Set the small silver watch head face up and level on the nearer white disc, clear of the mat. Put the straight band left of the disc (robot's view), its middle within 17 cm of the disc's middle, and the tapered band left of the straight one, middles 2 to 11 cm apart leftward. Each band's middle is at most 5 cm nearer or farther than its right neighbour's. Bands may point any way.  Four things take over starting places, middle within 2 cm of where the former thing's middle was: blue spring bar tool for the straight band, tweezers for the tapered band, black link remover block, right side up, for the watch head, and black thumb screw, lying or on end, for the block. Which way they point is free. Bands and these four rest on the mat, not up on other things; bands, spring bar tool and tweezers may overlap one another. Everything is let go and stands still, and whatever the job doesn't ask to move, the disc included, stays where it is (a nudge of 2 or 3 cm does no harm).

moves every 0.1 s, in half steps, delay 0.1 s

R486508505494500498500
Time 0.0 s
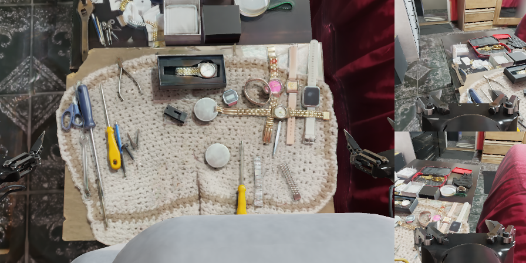C580 R583721296476560577596503528088e590665150 L418720294518558579598499478088e426672146

R471518511488498495500
R439526523480496493487
R421538528473496489487e659480608
R398540537469492488480e746420702
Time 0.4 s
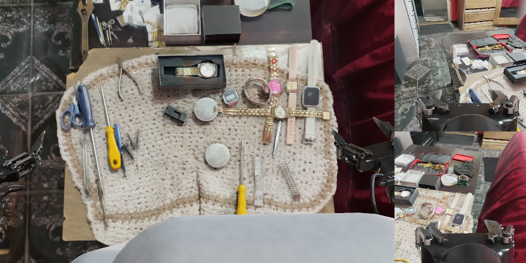C580 R577726299479569569596502527082e599668159 L418720294518558579598499478088e426672146

R391562527459490484486e746410798
R387574525453490480481e671460847
R397580525447490473487e594492867
R410582530444490467484e526506868
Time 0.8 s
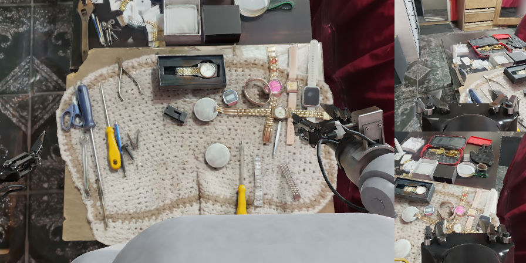C580 R555733306477581555595507530060e630663197 L418720294518558579598499478088e426672146

R418588538440490461490e474498877
R419594550436488453493e429486889
R413594562432484449500e385464899
R418586574435482445500e355430887
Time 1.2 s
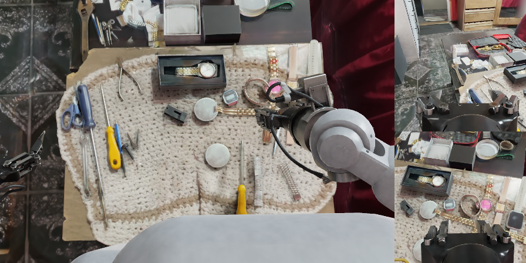C580 R536744309476591534594514530048e629670235 L418720294518558579598499478088e426672146

R428574589441480443500e328386864
R462548590456484448500e342368789
R494526590476492459500e370372698
R517506571495500476500e436422587
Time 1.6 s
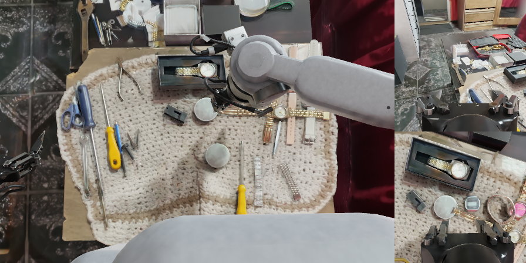C580 R520755316494600500593506537048e609663281 L418720294518558579598499478088e426672146

R515504525500502492500
R504502500
hold
hold
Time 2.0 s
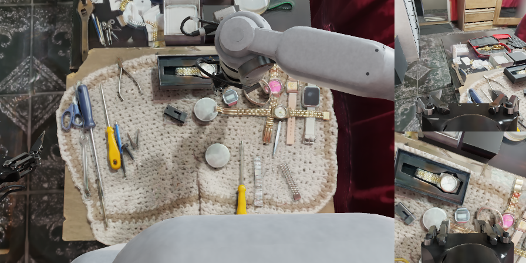C580 R521756321500600499593500536048e601654291 L418720294518558579598499478088e426672146

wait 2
R502524500
R504546500
R504558492e486504507
R502556494e481494513
R504538502
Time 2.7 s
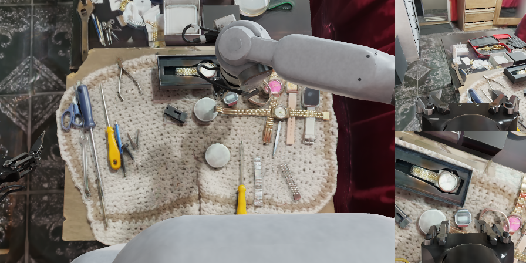C580 R522765321500600499593500536048e600656291 L418720294518558579598499478088e426672146

R504526502
R500514500500500500475e492488510
R500506496498500500474e492486510
R500500500500500500481
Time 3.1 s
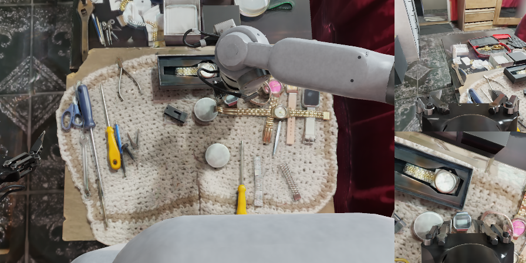C580 R522769321500600499593500536038e598656292 L418720294518558579598499478088e426672146

R500500500500500500489
R500500496500500500489
R500500496498500500488
hold
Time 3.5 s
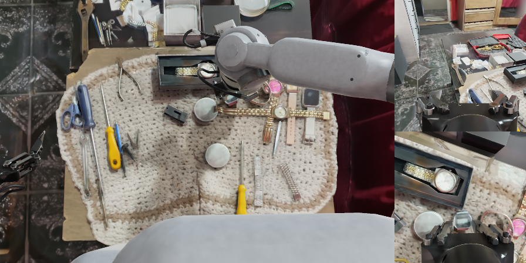C580 R522769321500600499593500536034e598654293 L418720294518558579598499478088e426672146

hold
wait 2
R498490502
R498478504
R496458502
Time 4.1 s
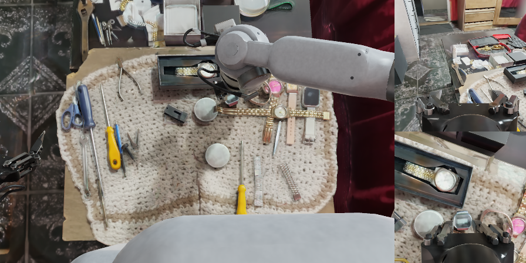C580 R522768321501600498593500536034e598653293 L418720294518558579598499478088e426672146

R496446498e505442512
R494452490e503440514
R497464484
R499484484
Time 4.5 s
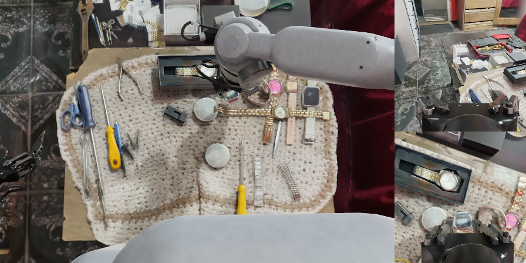C580 R521759320500600498593500536034e599645295 L418720294518558579598499478088e426672146

R500494496
hold
hold
R495500476502514500490
R490500451502530500490
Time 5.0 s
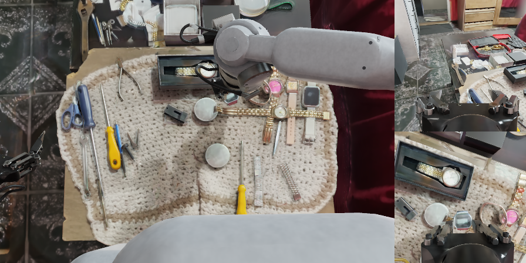C580 R521758318501600499594500534034e599644295 L418720294518558579598499478088e426672146

R480502417498540502490
R476500407498546502490
R477500399498548500490
R477502399498548500490e505564476
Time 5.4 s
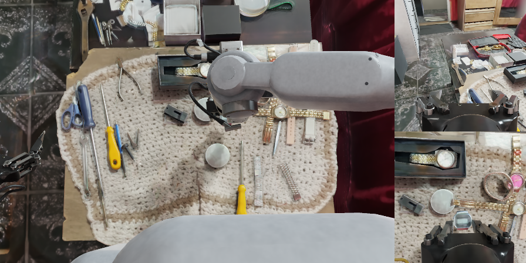C580 R518758304501600500600499503034e600649293 L418720294518558579598499478088e426672146

R476518409498538502490e501572474
R478534417498530504490
R488540453500516502490
R493542480
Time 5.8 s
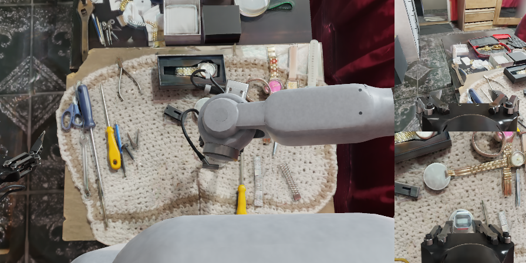C580 R514762288500600500597500477034e600660289 L418720294518558579598499478088e426672146

R498528498
R500516498
R498506500500500500514
R500504498500500500510
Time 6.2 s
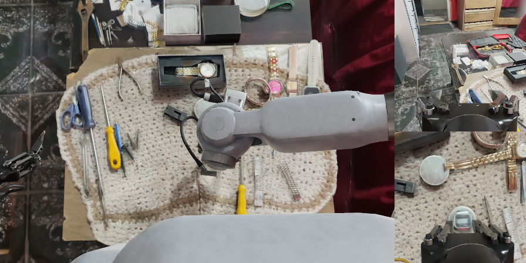C580 R514767286500600500597500476035e599663289 L418720294518558579598499478088e426672146

R498502498500498500507
hold
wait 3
R498480500
R498458502
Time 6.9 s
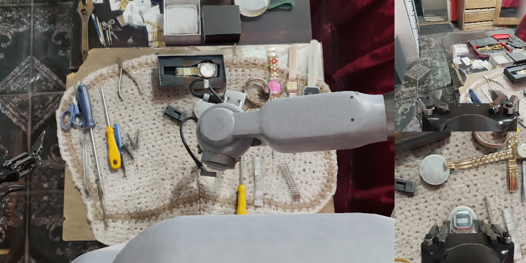C580 R514767286500600499597500476043e599663289 L418720294518558579598499478088e426672146

R470444533500506500510
R445446557500512500510
R424466582502516502520
R422490590502518500516e431526523
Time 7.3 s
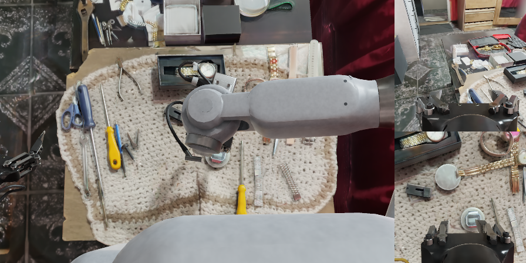C580 R506757292500600498596500472052e593661293 L418720294518558579598499478088e426672146

R428502585502518500511e429534517
R434504571500516500500
R458504550500512500500
R470500537500508500500
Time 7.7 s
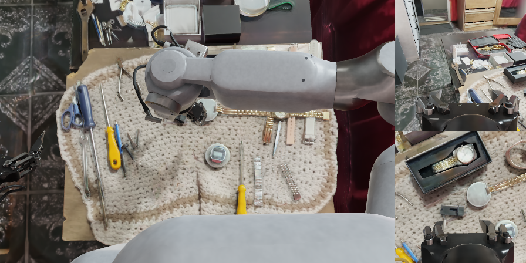C580 R492757307500600499592500462065e581665297 L418720294518558579598499478088e426672146

R487500519
R494498508e494510496
Re502510494
hold
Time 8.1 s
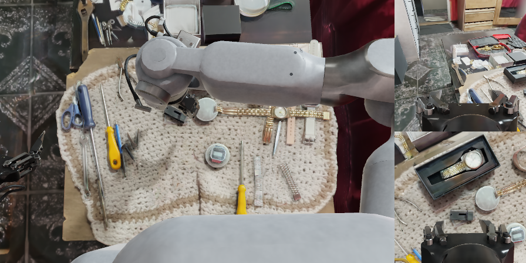C580 R489757311500600499591500460065e577666298 L418720294518558579598499478088e426672146

hold
hold
R502520502500506500500
R502542502500510500500
R500554498500510500500
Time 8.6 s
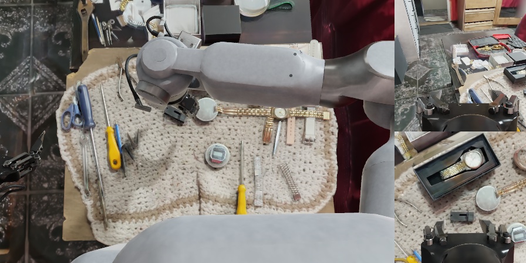C580 R489759311500600500590500457065e577668297 L418720294518558579598499478088e426672146

R498552498500506500500
R500538498e495532484
R502526498e497528486
R498512496498500500475
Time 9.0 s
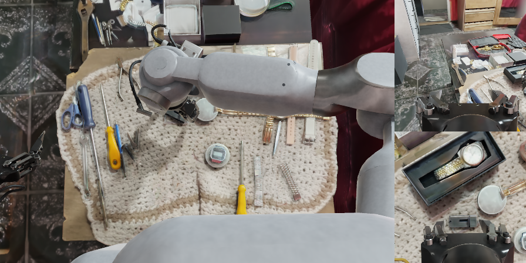C580 R490768311500600500589500454065e576673294 L418720294518558579598499478088e426672146

R498504500500500500475
R496500500500500500481
R500500500500500500488
R500500498500500500488
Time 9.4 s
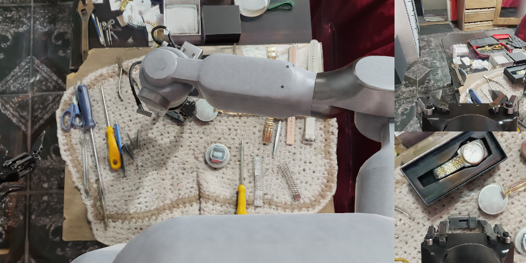C580 R489769311500600499589500454053e575674294 L418720294518558579598499478088e426672146

R500500498500500500488
R500488500
R500476500
R502456504
R504446504
R510452508
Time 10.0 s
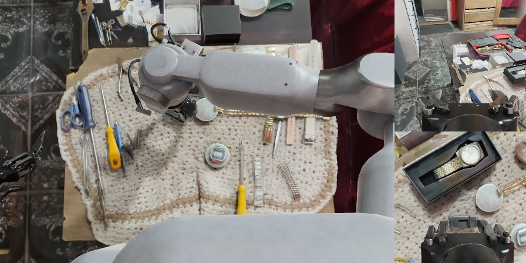C580 R490764311500600499589499454053e577672294 L418720294518558579598499478088e426672146

R516462509
R512480507
R502490502
hold
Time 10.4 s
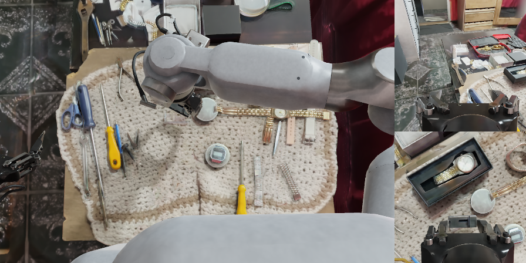C580 R492758312500600499589500454053e580669295 L418720294518558579598499478088e426672146

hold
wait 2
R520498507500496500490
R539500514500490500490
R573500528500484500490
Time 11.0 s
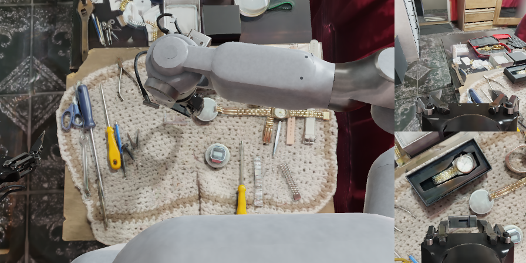C580 R495758313500600499590500456053e582668295 L418720294518558579598499478088e426672146

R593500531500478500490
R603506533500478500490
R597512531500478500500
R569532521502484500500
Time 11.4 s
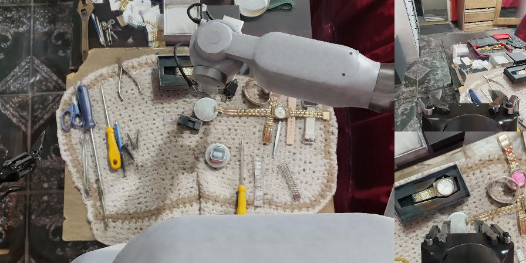C580 R513758319500600499596500471041e595664291 L418720294518558579598499478088e426672146

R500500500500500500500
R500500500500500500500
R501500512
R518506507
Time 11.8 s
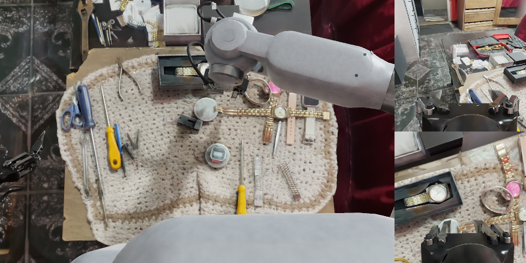C580 R518760321499600500597501475041e599662289 L418720294518558579598499478088e426672146

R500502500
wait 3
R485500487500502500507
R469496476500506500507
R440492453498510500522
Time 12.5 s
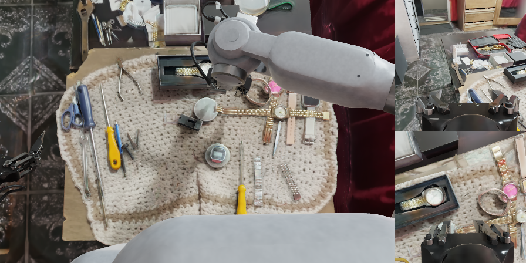C580 R517760320500600500596500473044e599663289 L418720294518558579598499478088e426672146

R423490440498514500518
R419488440498512502514
R431490447498510502506
R452492464500508500500
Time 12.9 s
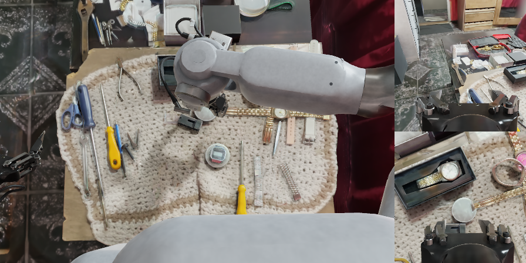C580 R503758310500600500593500464063e590667292 L418720294518558579598499478088e426672146

R465496472
R485498487
R496500492
hold
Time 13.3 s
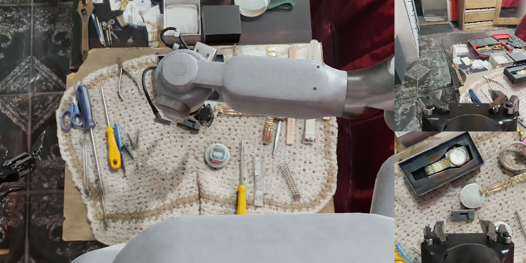C580 R497757306500600500593500462065e585669293 L418720294518558579598499478088e426672146

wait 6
R502522500
R502544502498498500500
R502554500
R500550502500498500500
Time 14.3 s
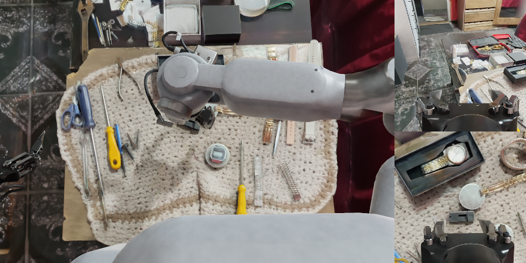C580 R498762306500600499593500463065e585670292 L418720294518558579598499478088e426672146

R498538500
R498526498
R496512500500500502475
R498504500500500502475
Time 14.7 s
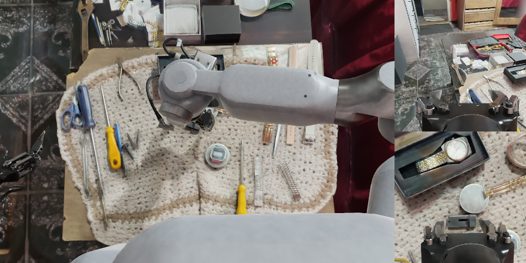C580 R498769306500600499593500463062e584673291 L418720294518558579598499478088e426672146

R500500500500500500482
R500502500500500500488
R500502500500498500488
R500502500500498500488
R500490500
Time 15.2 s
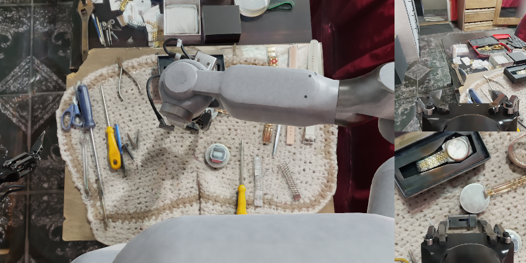C580 R498769305499600499593500463053e584673291 L418720294518558579598499478088e426672146

R500478500
R502456504
R502442508
R505448514
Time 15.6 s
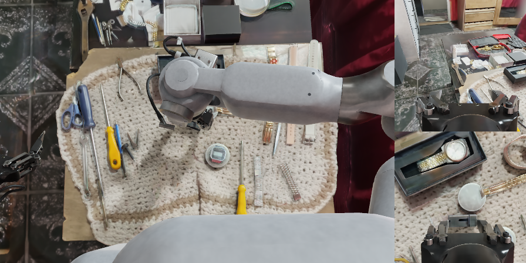C580 R499764305500600499593499464053e585671292 L418720294518558579598499478088e426672146

R511460515
R510478510
R502488504
R498494500
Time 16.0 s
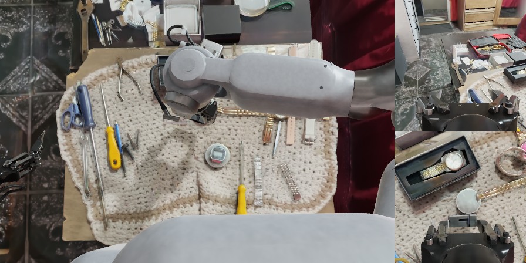C580 R500758307500600499593500464053e588668293 L418720294518558579598499478088e426672146

R498496502
R498496502
R498496502
R498496502
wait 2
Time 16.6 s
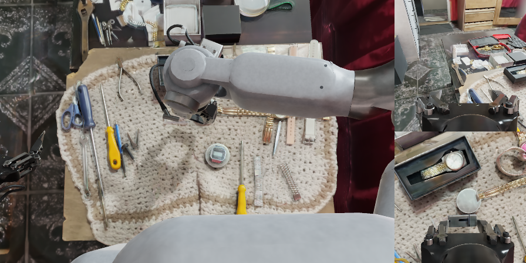C580 R500758307500600499593500464053e589668292 L418720294518558579598499478088e426672146

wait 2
R521500513500496500490
R543500528500492500490
R578504552500490500490
R595506565500484500490
R585528556502488498490
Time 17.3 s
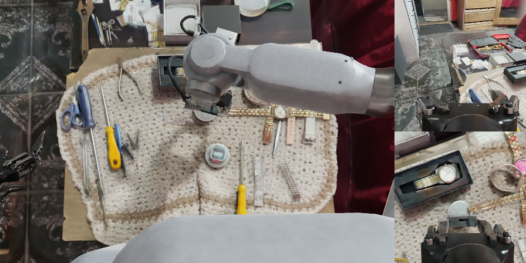C580 R511758314499600499596500472053e595665291 L418720294518558579598499478088e426672146

R558548539502494498490
R527556513
R516550503
R502532496
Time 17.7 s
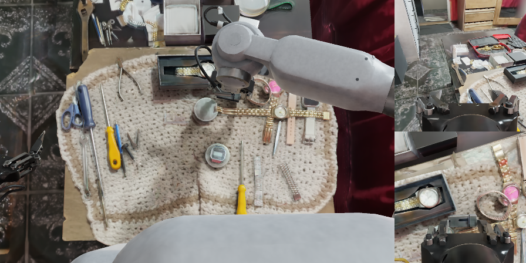C580 R520766321500600500597500476053e600664288 L418720294518558579598499478088e426672146

R502518496
R500508500500500500514
R502506498500500500508
R502506498500500500505
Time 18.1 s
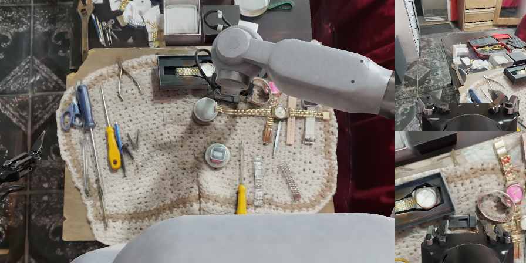C580 R520769321500600500597500476057e599665288 L418720294518558579598499478088e426672146

R502506498
R502504498
R502504498
hold
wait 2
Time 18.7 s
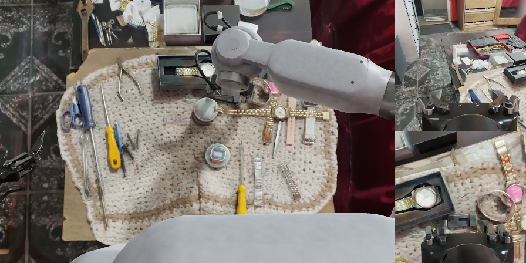C580 R521769321500600500597500476060e599665287 L418720294518558579598499478088e426672146

hold
R500478500
R500456500
R507434474500494502490
R519428443500486502490
R531454407500482500480
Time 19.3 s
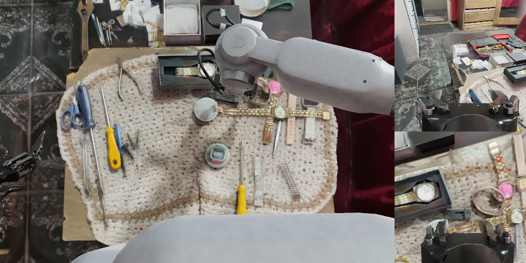C580 R523761317500600499598500479055e604662286 L418720294518558579598499478088e426672146

R531482389500478502484
R538498376498478500481
R536500378498480500488
R530498387500480502493
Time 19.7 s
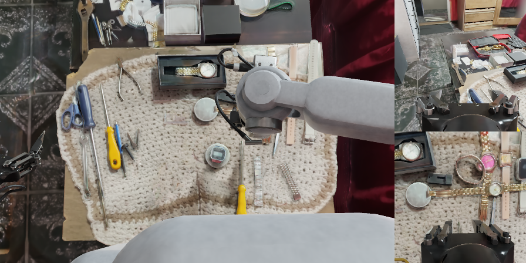C580 R531757296501600499600499492034e615658277 L418720294518558579598499478088e426672146

R529498397500482502500
R520498423498488502500
R513498447498492500500
R505498476
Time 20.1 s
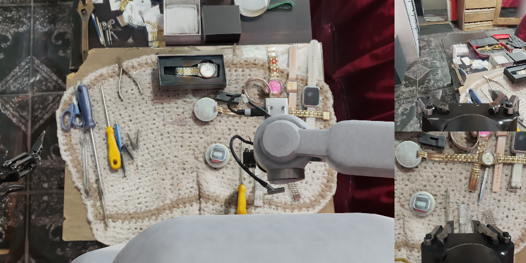C580 R537757279500600499600500503030e622657270 L418720294518558579598499478088e426672146

R500500490
hold
hold
R500522498
R500544496
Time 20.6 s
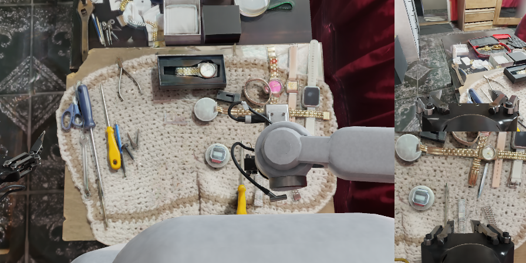C580 R537758277500600500600500504030e623657269 L418720294518558579598499478088e426672146

R502552494
R502550498498502500500
R502536500
R502526500
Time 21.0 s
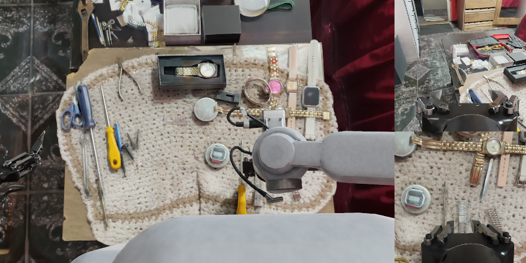C580 R537767276500600499600500504030e621660269 L418720294518558579598499478088e426672146

R498512500500500500476
R498504500500500500476
R502502500500502500484
R502502500500502500492
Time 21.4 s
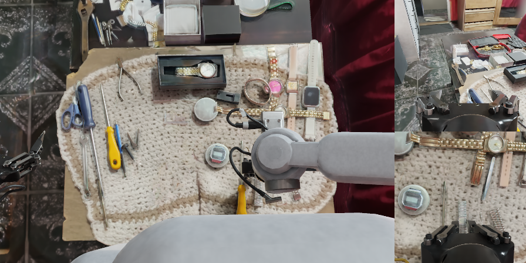C580 R537769276500600499600500504015e621661269 L418720294518558579598499478088e426672146

R502502500500500500492
R502500500500500500492
R502490500
R502478500
R494464502
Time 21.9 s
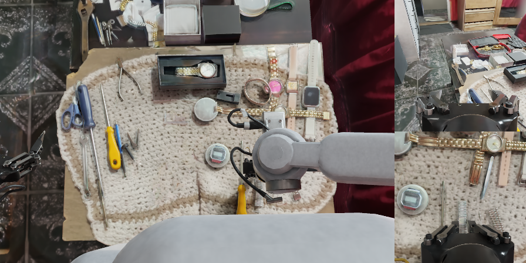C580 R538769276500600499600500503015e621661269 L418720294518558579598499478088e426672146

R488454505
R482460507
R478470509
R482484505e489488521
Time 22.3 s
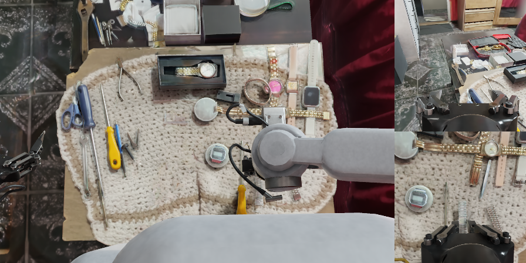C580 R536762276501600498600499503015e621659270 L418720294518558579598499478088e426672146

R490492504e493488516
R498496502
R496496500
R496496500
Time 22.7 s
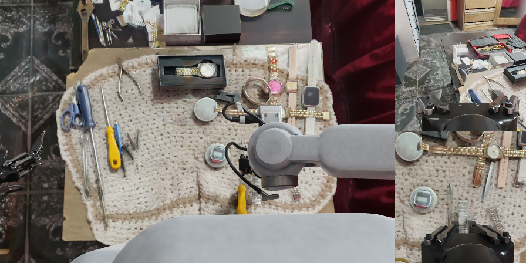C580 R535761277500600499600500503015e620658272 L418720294518558579598499478088e426672146

hold
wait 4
R476500505
R453500510
R417500522
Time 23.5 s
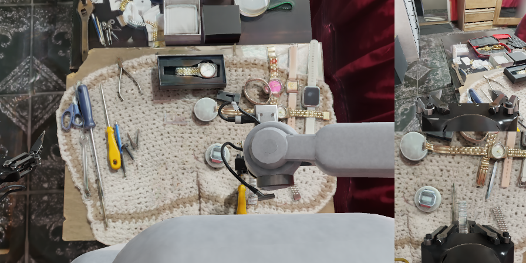C580 R531760277500600499600500503015e616659275 L418720294518558579598499478088e426672146

R394502529
R382504532
R390506531e389518567
R413520524e403508551
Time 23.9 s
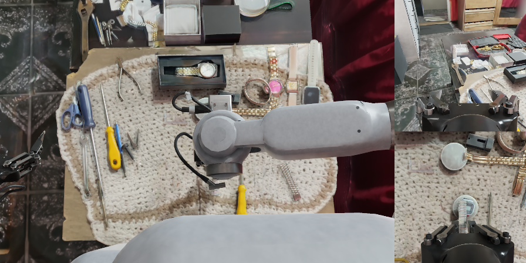C580 R509760281500600498600500504015e598667287 L418720294518558579598499478088e426672146

R433534527
R469544515
R490544506
R504530500e490494508
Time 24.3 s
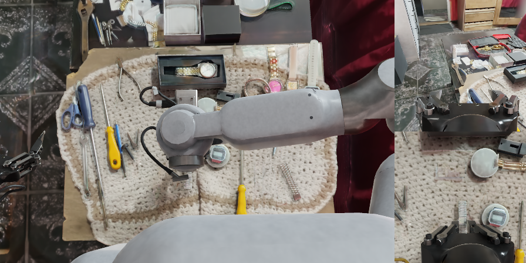C580 R497766285499600499600501503015e584669293 L418720294518558579598499478088e426672146

R502514498e489484513
R504504504502500498514
R504504502502500498510
R502502502500500500507
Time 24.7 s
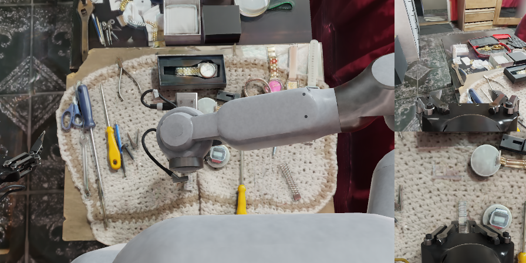C580 R497769285500600499600500503020e583668295 L418720294518558579598499478088e426672146

hold
hold
hold
hold
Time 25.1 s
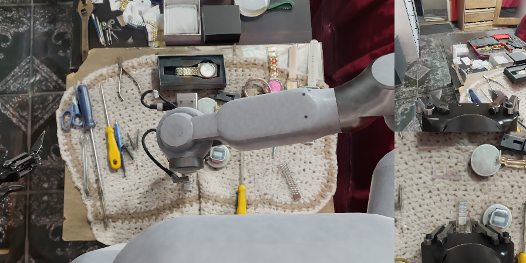C580 R497769285500600499600500503024e583667295 L418720294518558579598499478088e426672146

R502478502
R502456502
R530438493502492500500
R563434483500486500500
R595458473500482500500
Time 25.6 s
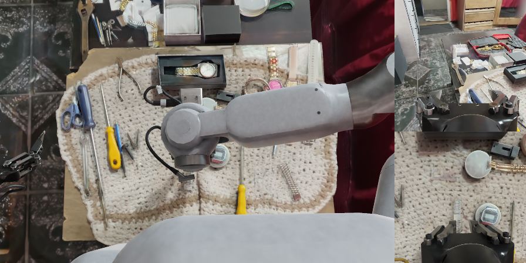C580 R502760285500600499600500506024e589663294 L418720294518558579598499478088e426672146

R610484467500478502500
R618500462498476500505
R616500464498478500505e601448435
R616500464498478500500
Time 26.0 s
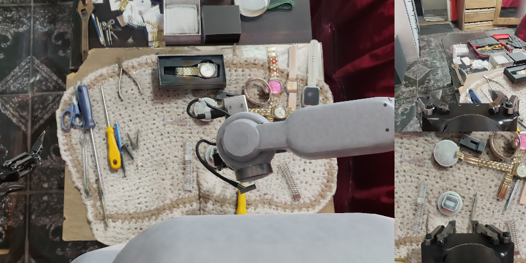C580 R525757280500600500598500521026e610653284 L418720294518558579598499478088e426672146

R618498466500478500500
R606498467500480500500
R598500467498484500500
R567500477498488500500e548474420
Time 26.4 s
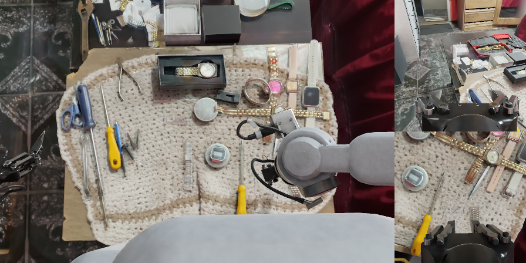C580 R548757274500600500593500536028e628643267 L418720294518558579598499478088e426672146

R547500482498492500500
R519500489
R506500492
R498500496
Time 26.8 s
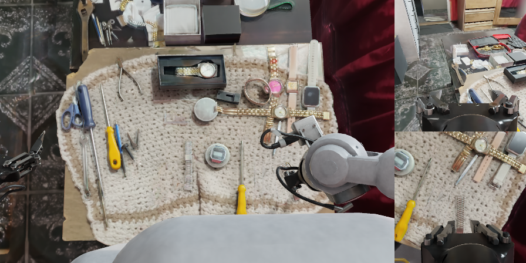C580 R557757272500600499591500541028e634639256 L418720294518558579598499478088e426672146

R498500498
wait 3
R498520498500502500500
R498542500
R502552498
R504550500
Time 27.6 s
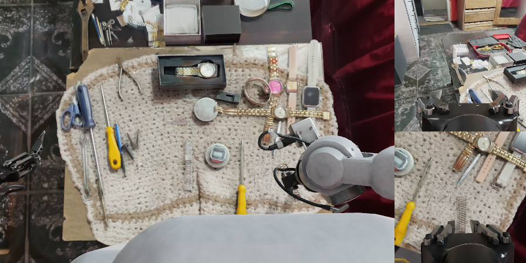C580 R556762272500600499591500540028e633641258 L418720294518558579598499478088e426672146

R504538498
R504526498
R502514500e491498520
R500510500e491494520
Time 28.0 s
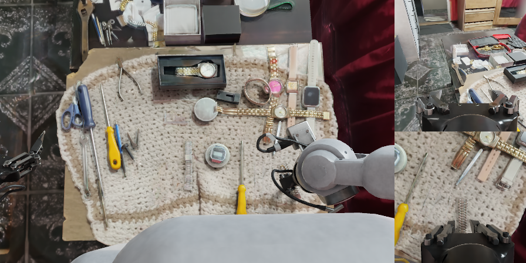C580 R556769271500600499592500540028e631644261 L418720294518558579598499478088e426672146

R500504502500502500479
R500504502500502500479
R502502500500502498485
R502502500500502500492
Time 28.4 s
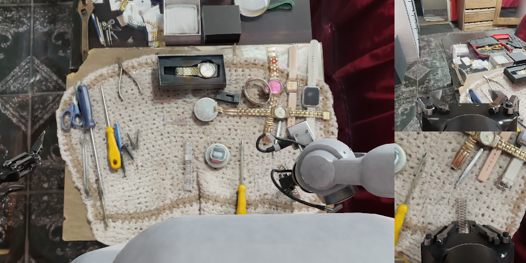C580 R556769272500600499592500540016e630643263 L418720294518558579598499478088e426672146

R502502500500500500492
R502502500500500500492
R502490500
R502478500
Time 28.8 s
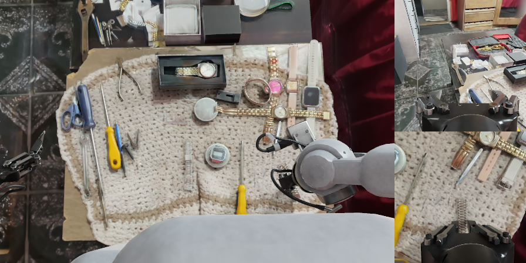C580 R556769272500600499592500540016e630643262 L418720294518558579598499478088e426672146

R496464502
R492456504
R484464505
R478474505
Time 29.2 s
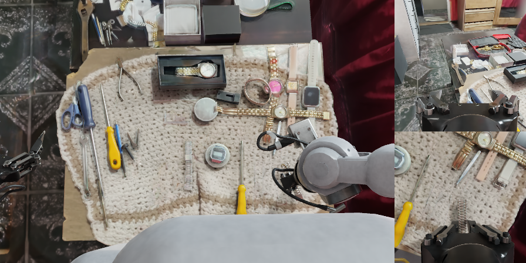C580 R556763271501600499592500539016e631641261 L418720294518558579598499478088e426672146

R484486505e491490520
R494492506e493490514
hold
hold
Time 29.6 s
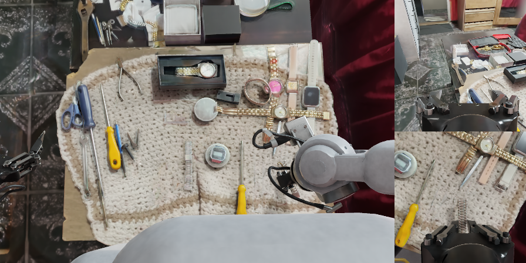C580 R554761272501600499592500540016e630640264 L418720294518558579598499478088e426672146

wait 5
R474500503500504500490
R446500505500510500490
R407502514500514500490
R385502514500518500490
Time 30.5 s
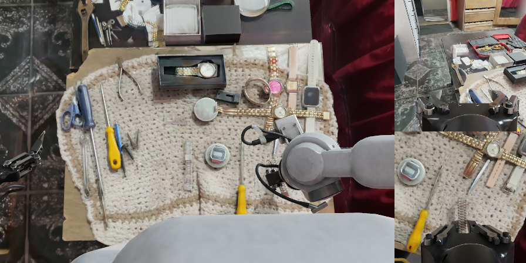C580 R546760273500600499594500534016e624643271 L418720294518558579598499478088e426672146

R373500518502518500490e402574583
R373502516502518500490e397576569
R371502516500520502490
R371502518500520500490
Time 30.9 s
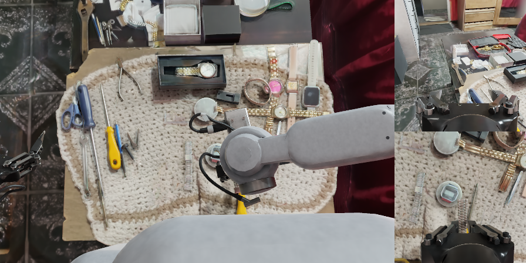C580 R520760275500600499598500520016e604656288 L418720294518558579598499478088e426672146

R375504520500520500490
R377506518500520500490
R401520517500516500490
R421532512500510500490
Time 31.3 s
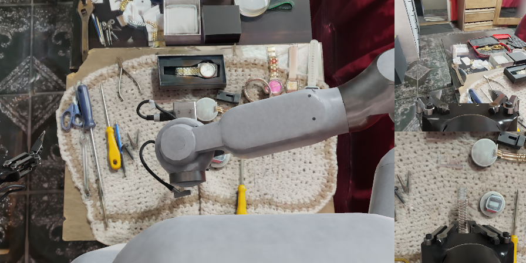C580 R495761279500600499600500507016e582665296 L418720294518558579598499478088e426672146

R460540506500506498490
R484542503
R500530502
R500516498
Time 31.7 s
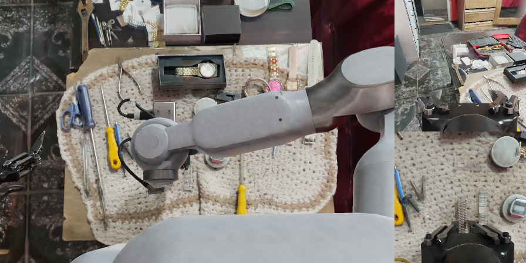C580 R487768280500600499600500503016e573670297 L418720294518558579598499478088e426672146

R498506498500500500514
R498504498500500500510e496492506
R498502500500500500507e496490506
hold
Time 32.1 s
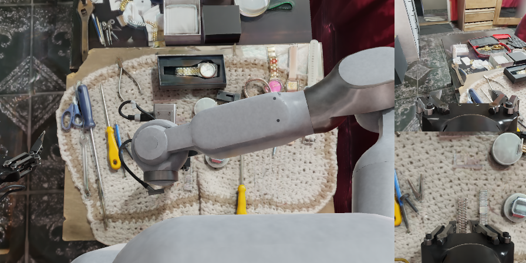C580 R487769280500600499600500503024e572670297 L418720294518558579598499478088e426672146

hold
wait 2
R500476500 L514512505492494498491
R500452498 L528524509484486497491
R535436512500504502500 L549528516476482495480e410484532
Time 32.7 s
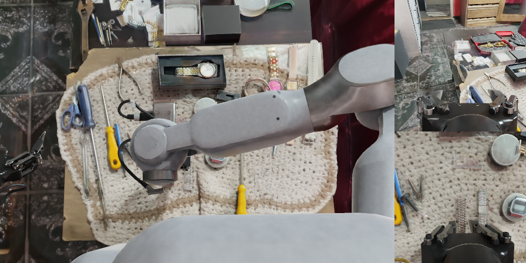C580 R487766280501600499600499503024e574668297 L419723294515562577598498483084e424673148

R573434522500508502500 L561534519472478493485e319440565
R607460531500512500500 L574552508464480494477e293446608
R611484527500510500500 L578562500458476492484e319484649
R623500528500512500493 L582566494454474494477e365536674
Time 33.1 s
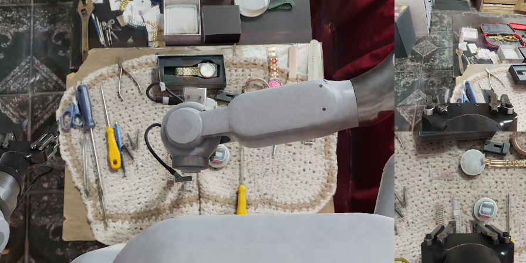C580 R503757284500600499600500496024e590660295 L427728298507573569600491500059e403671159

R621500530502512500494 L580566492454474494484e425586679
R623500530500512500494 L583564488454474494477e478616671
R621498532500512500500e602472417 L580558492456474494484e516624663
R615498532500512500500e588476416 L580550494460476494484e527602653
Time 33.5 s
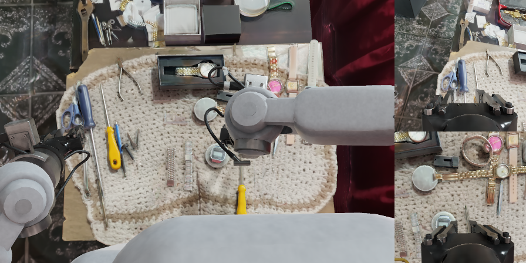C580 R528757291500600499599500488018e612653282 L439740296499588547597489522032e389681187

R603500525500512500500 L576542498466478492491
R575500520500510500500 L565540491470476493495
R553500517500506500500 L535542484470478501500e430402701
R524500507 L537540476470480501500
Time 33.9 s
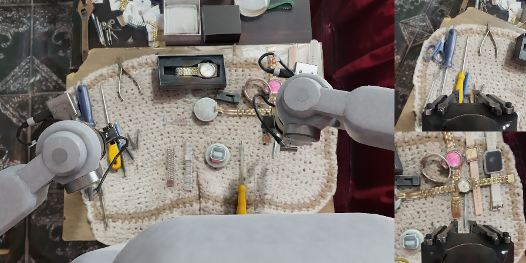C580 R547757296500600499598500481018e625648269 L455749292500598522590490543020e383683223

R510500502 L537536476470478499500
L535530478476482497500
L527522485482486499500
L514512491490492500500e507492530
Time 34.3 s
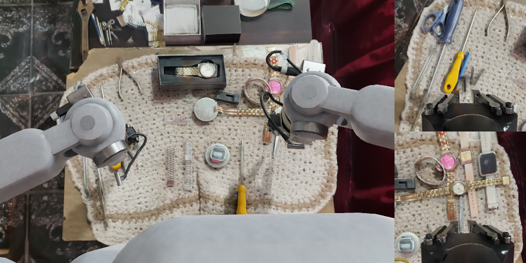C580 R549757296500600499598500480018e627647267 L462756287501600502582498557020e382676244

L502504502
hold
hold
hold
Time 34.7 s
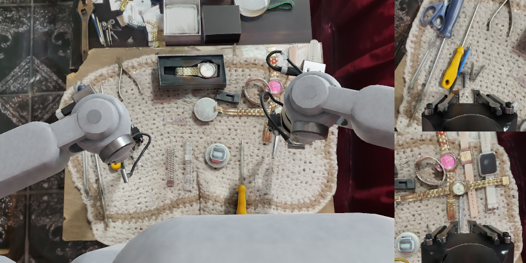C580 R549757296500600499598500480018e626647267 L464757286501600500581500559020e383676247

hold
R500522502 L500522498500502500500
R502544502500502500500 L502544496500504500500
R502556496 L500554490
R502554496 L502552492498504500500e501494516
R502540496 L500540496e499486522
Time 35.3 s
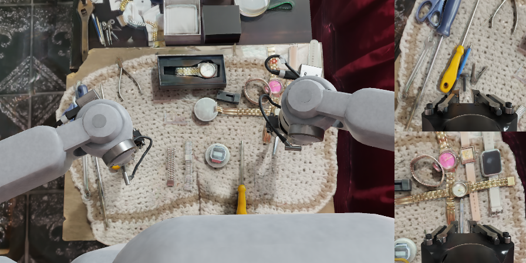C580 R549765297499600499598500480018e625650268 L464765286501600500582499557020e383677247

R502528496e496524494 L494526500
R500514500500502500482e498518494 L496512500500500502479
R500506498500502500482 L500506500500500500479
R500502500500502500490 L502502500500500500489
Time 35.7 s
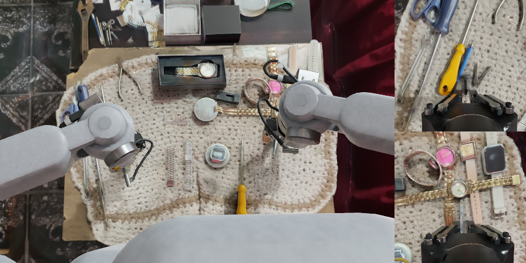C580 R549770296500600499598500479008e624653268 L463769285500600500582500557008e383676249

R500502498500500500495
R500500498500500500495
R500500498500500500495
R500490498 L502490498
R500478500 L500478498
R500464500 L504464504e491470524
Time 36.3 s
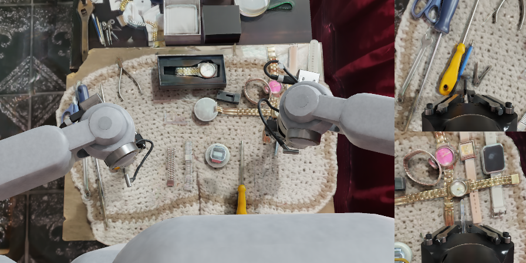C580 R549769296500600499598500479006e625653268 L464768285500600499583500556005e383675250

R500456498 L504456508e491462530
R501464488 L509462514
R503472484 L515472515
R503486488 L513486511
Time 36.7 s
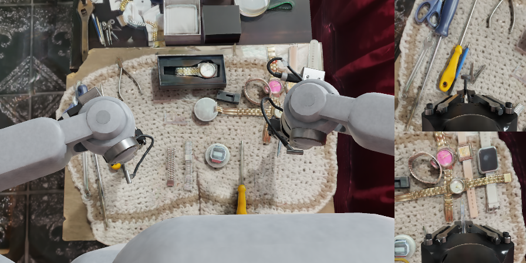C580 R550762294500600499598500479006e627650266 L465761286500600499582500557005e383671254

R500494498 L506494506e499488514
Le498486510
hold
hold
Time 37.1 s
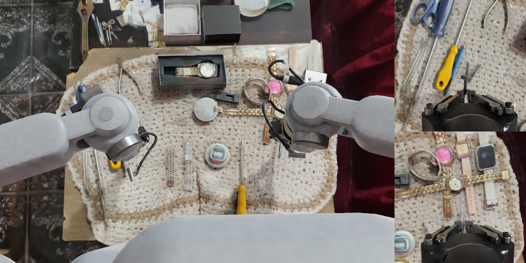C580 R550761293500600499598500479006e628649265 L466760287500600500583500556005e384670256

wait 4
R505500478 L515498515500506500496
R512500457 L531498528500512500496
R522504421 L560500551500522500496
R523506399 L575502566500530500496e568500591
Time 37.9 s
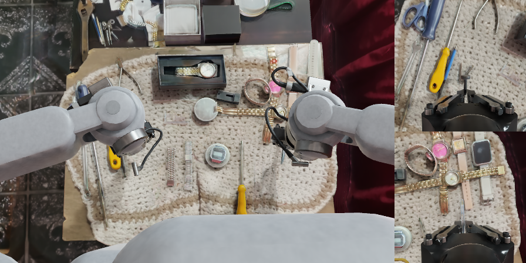C580 R552760288500600500598500479006e630649262 L470760291500600500586500551005e387671261

R519520403 L583504574500532500496e575490598
R514534423 L572506578502530502496
R510540456e503522478 L559522561502520500496
R505540478e496526490 L544536544500512500496
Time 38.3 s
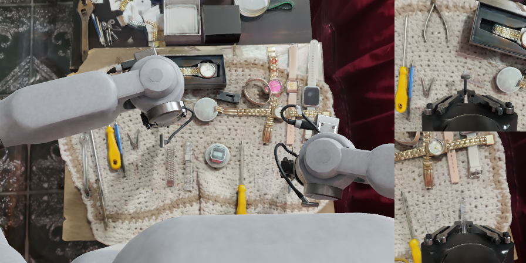C580 R555765273500600500598500479006e633648254 L486761304501600499595499532005e401671277

R500526496 L519540521e531494530
R500514498 L506538506e517488521
R500506500500500500514 L494524504
R500504500500500500510 L498514500
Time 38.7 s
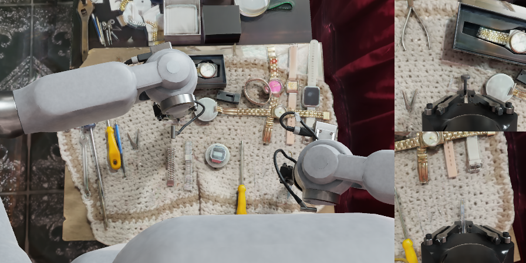C580 R556769271500600499598500479007e633651253 L490768308501600499596499528005e407671282

R502504500500500500507 L502504502502500500514
R502502498 L502504500502500500510
L504502498500500500507e505486512
L502502496e505486512
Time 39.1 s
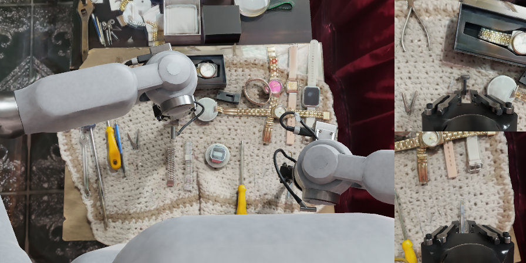C580 R556769272500600499598500479015e633651253 L490769308501600500596499529013e407671282

hold
hold
hold
hold
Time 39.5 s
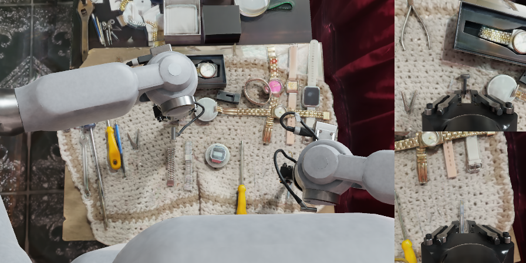C580 R556769271500600499598500479015e633651253 L490769308501600500596499529014e407670283

hold
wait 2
R500474500 L500476502
R500448500 L500454502
R521416523500502500533 L468436494502502500500
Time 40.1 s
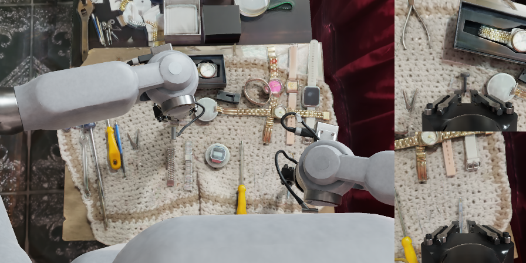C580 R556766271500600499598500479015e634649251 L490767308500600499596500528014e406668283

R544400538500502500533 L433432483502504500500
R577420566504502500540 L399458473500506500500
R596450575504502500540 L387484468500506500500
R604468577504504498538 L387500467500506500500
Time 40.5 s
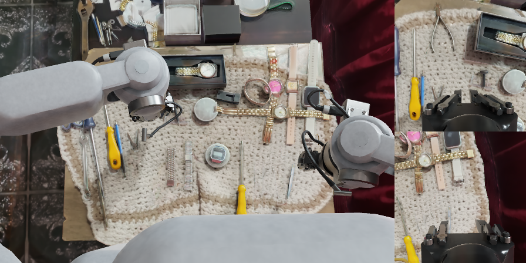C580 R567750278499600498598500479057e639638240 L476757305501600500597499525014e394660276

R599472573502504498524 L399502467
R573480556502504500510 L427502474500502500500
R552486543 L451502482500502502500
R523492521 L479500489
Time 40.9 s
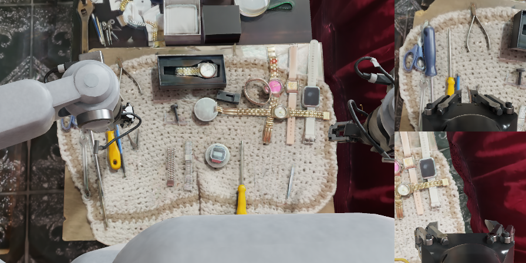C580 R584746289500600499598500478087e641633231 L458757300501600500597499523014e381654264

R508494510 L492500494
R500498504
R500498504
R500498504
R500498504
R500498504
hold
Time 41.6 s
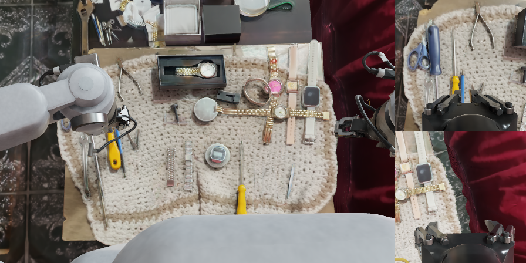C580 R586745291500600499597500477087e641632231 L456757299500600500598500522014e380654262

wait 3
L498522500
L498544500
L498554496
L500550498
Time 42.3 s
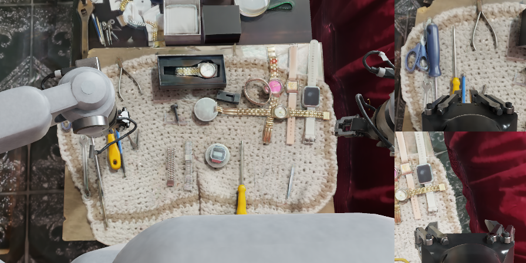C580 R586745291500600499597500477087e641632231 L456762299500600500598500522014e380655262

L500536500
L502524500
L502514502
L502508500
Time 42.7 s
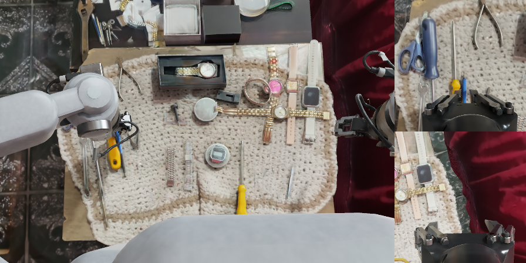C580 R586745291500600499597500477087e641632231 L456769298500600500598500522014e381658263

L502504502500500500486
L502502502500500500486
L502502502500500500493
L502500502500500500494
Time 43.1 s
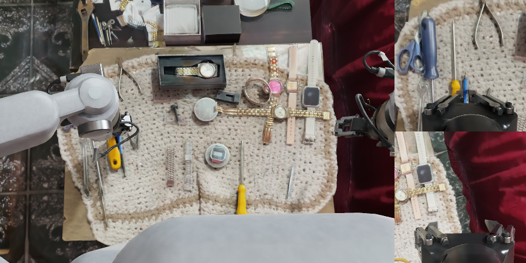C580 R586745291500600499597500477087e641632231 L456770298500600500598500522007e382658263

L502500502500500500494
L502490500
L502478500
L504464502
L504456502
L514462501
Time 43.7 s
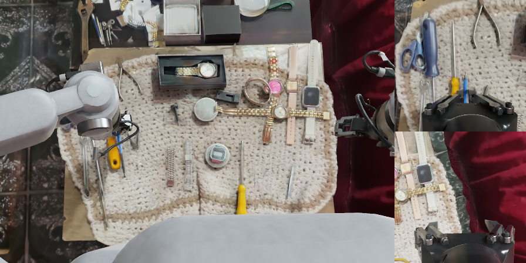C580 R586745291500600499597500477087e641632231 L456765298500600499598500522007e381657263

L520470499
L516484499
L508492500
hold
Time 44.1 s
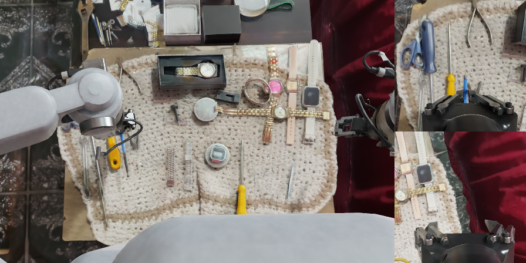C580 R586745291500600499597500477087e641632231 L459761298500600500598500522007e382656264

hold
L526498495
L553498489500502500494
L595498477500506498494
L616500470500506498494
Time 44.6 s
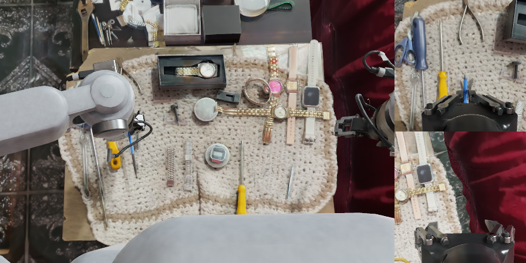C580 R586745291500600499597500477087e641632231 L466760297500600500598500522007e386659268

L630500464498508498494
L628500464498506500494
L628500468500506500494
L626502468500506500494
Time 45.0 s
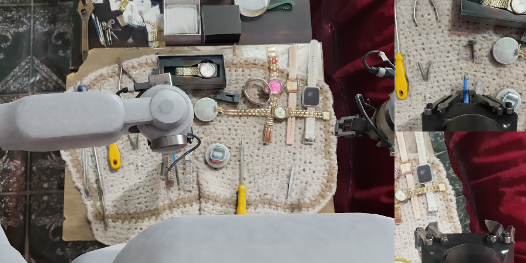C580 R586745291500600499597500477087e641632231 L491760290500600500598500518007e404668281

L626502468500506500494e619516558
L626502468500506500494e626506554
L621502476500508500494
L617504474
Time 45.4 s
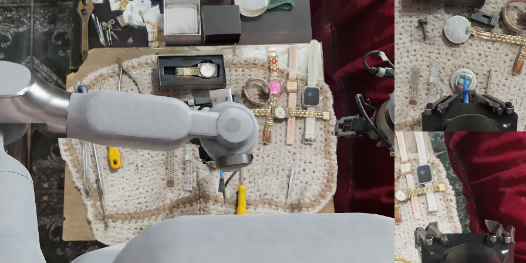C580 R586745291500600499597500477087e641632231 L517760283501600500599499514007e428673291

L595520479
L577534482500502500494e584512504
L538544492e548506500
L512542499
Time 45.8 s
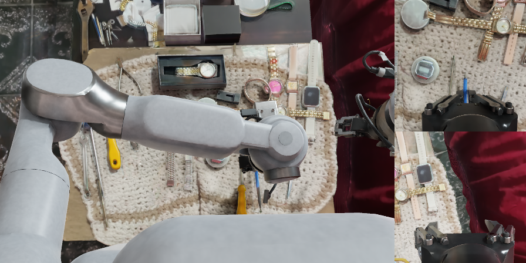C580 R586745291500600499597500477087e641632231 L536764279501600499599499512007e446676293

L498530502
L498516498
L500506500500502500514
L500502500500502500510
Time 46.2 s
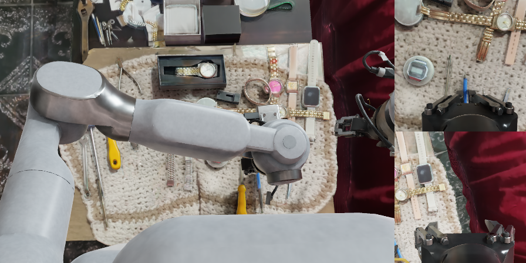C580 R586745291500600499597500477087e641632231 L536769279500600499599500512007e449678292

L500502500500500500507
hold
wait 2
L500476500
L500454500
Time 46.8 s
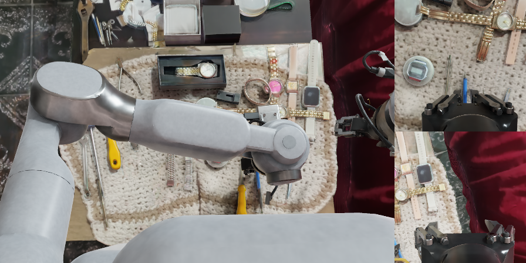C580 R586745291500600499597500477087e641632231 L536769279500600499599500511015e448677293

L480422505500502498513
L452406508500502500513
L415428516502502500525
L391458515502504498519
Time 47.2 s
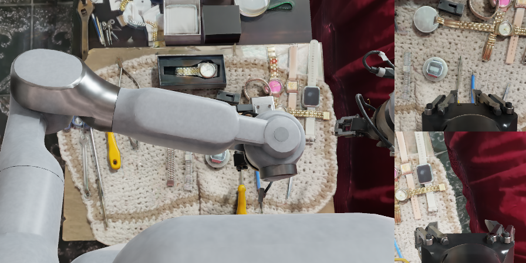C580 R586745291500600499597500477087e641632231 L529755280500600499599500510029e441671295

L373480512500504500528e370450488
L375484510500504500520e373444480
L371484514500504500529
L371484512500504500520
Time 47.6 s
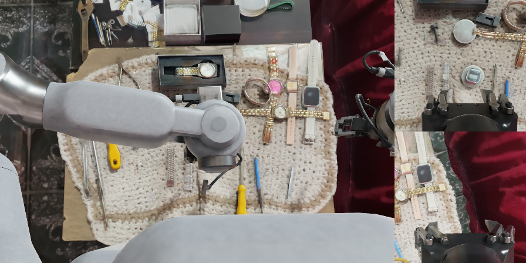C580 R586745291500600499597500477087e641632231 L505751283501600500600500508062e417661292

L373484512500502500522
L375486512500502500513
L373486514500502500507
L373486514500502502500
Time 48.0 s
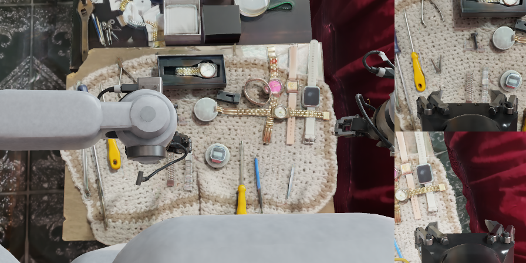C580 R586745291500600499597500477087e641632231 L479748286501600499600499505086e393652279

L381486512
L391488511502502500500
L420490508
L442492505
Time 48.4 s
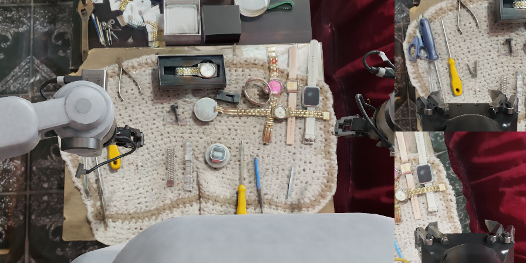C580 R586745291500600499597500477087e641632231 L457746288500600500600500503087e377643261

L474496503
L490498502
hold
hold
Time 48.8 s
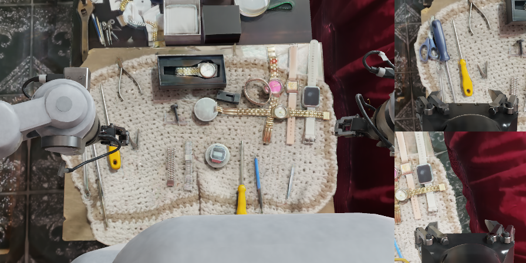C580 R586745291500600499597500477087e641632231 L452745289500600500600500503087e373640256

hold
hold
hold
hold
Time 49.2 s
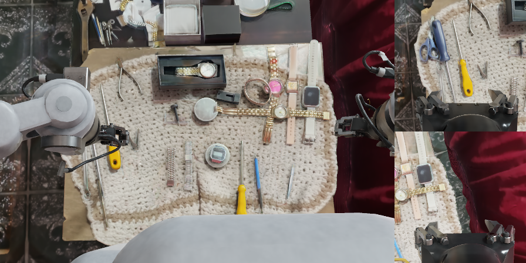C580 R586745291500600499597500477087e641632231 L452745289500600500600500503087e373640256

hold
hold
hold
hold
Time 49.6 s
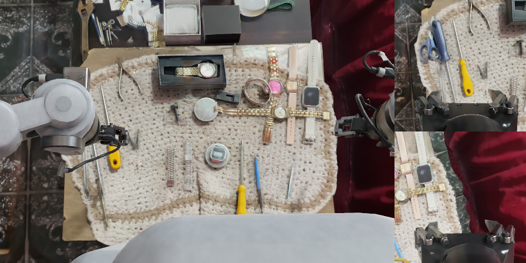C580 R586745291500600499597500477087e641632231 L451745289500600500600500503087e373640256

hold
hold
hold
hold
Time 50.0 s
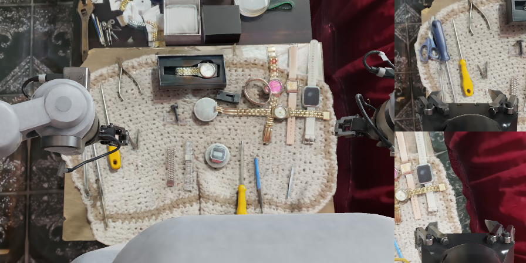C580 R586745291500600499597500477087e641632231 L451745289500600500600500503087e373640256

done
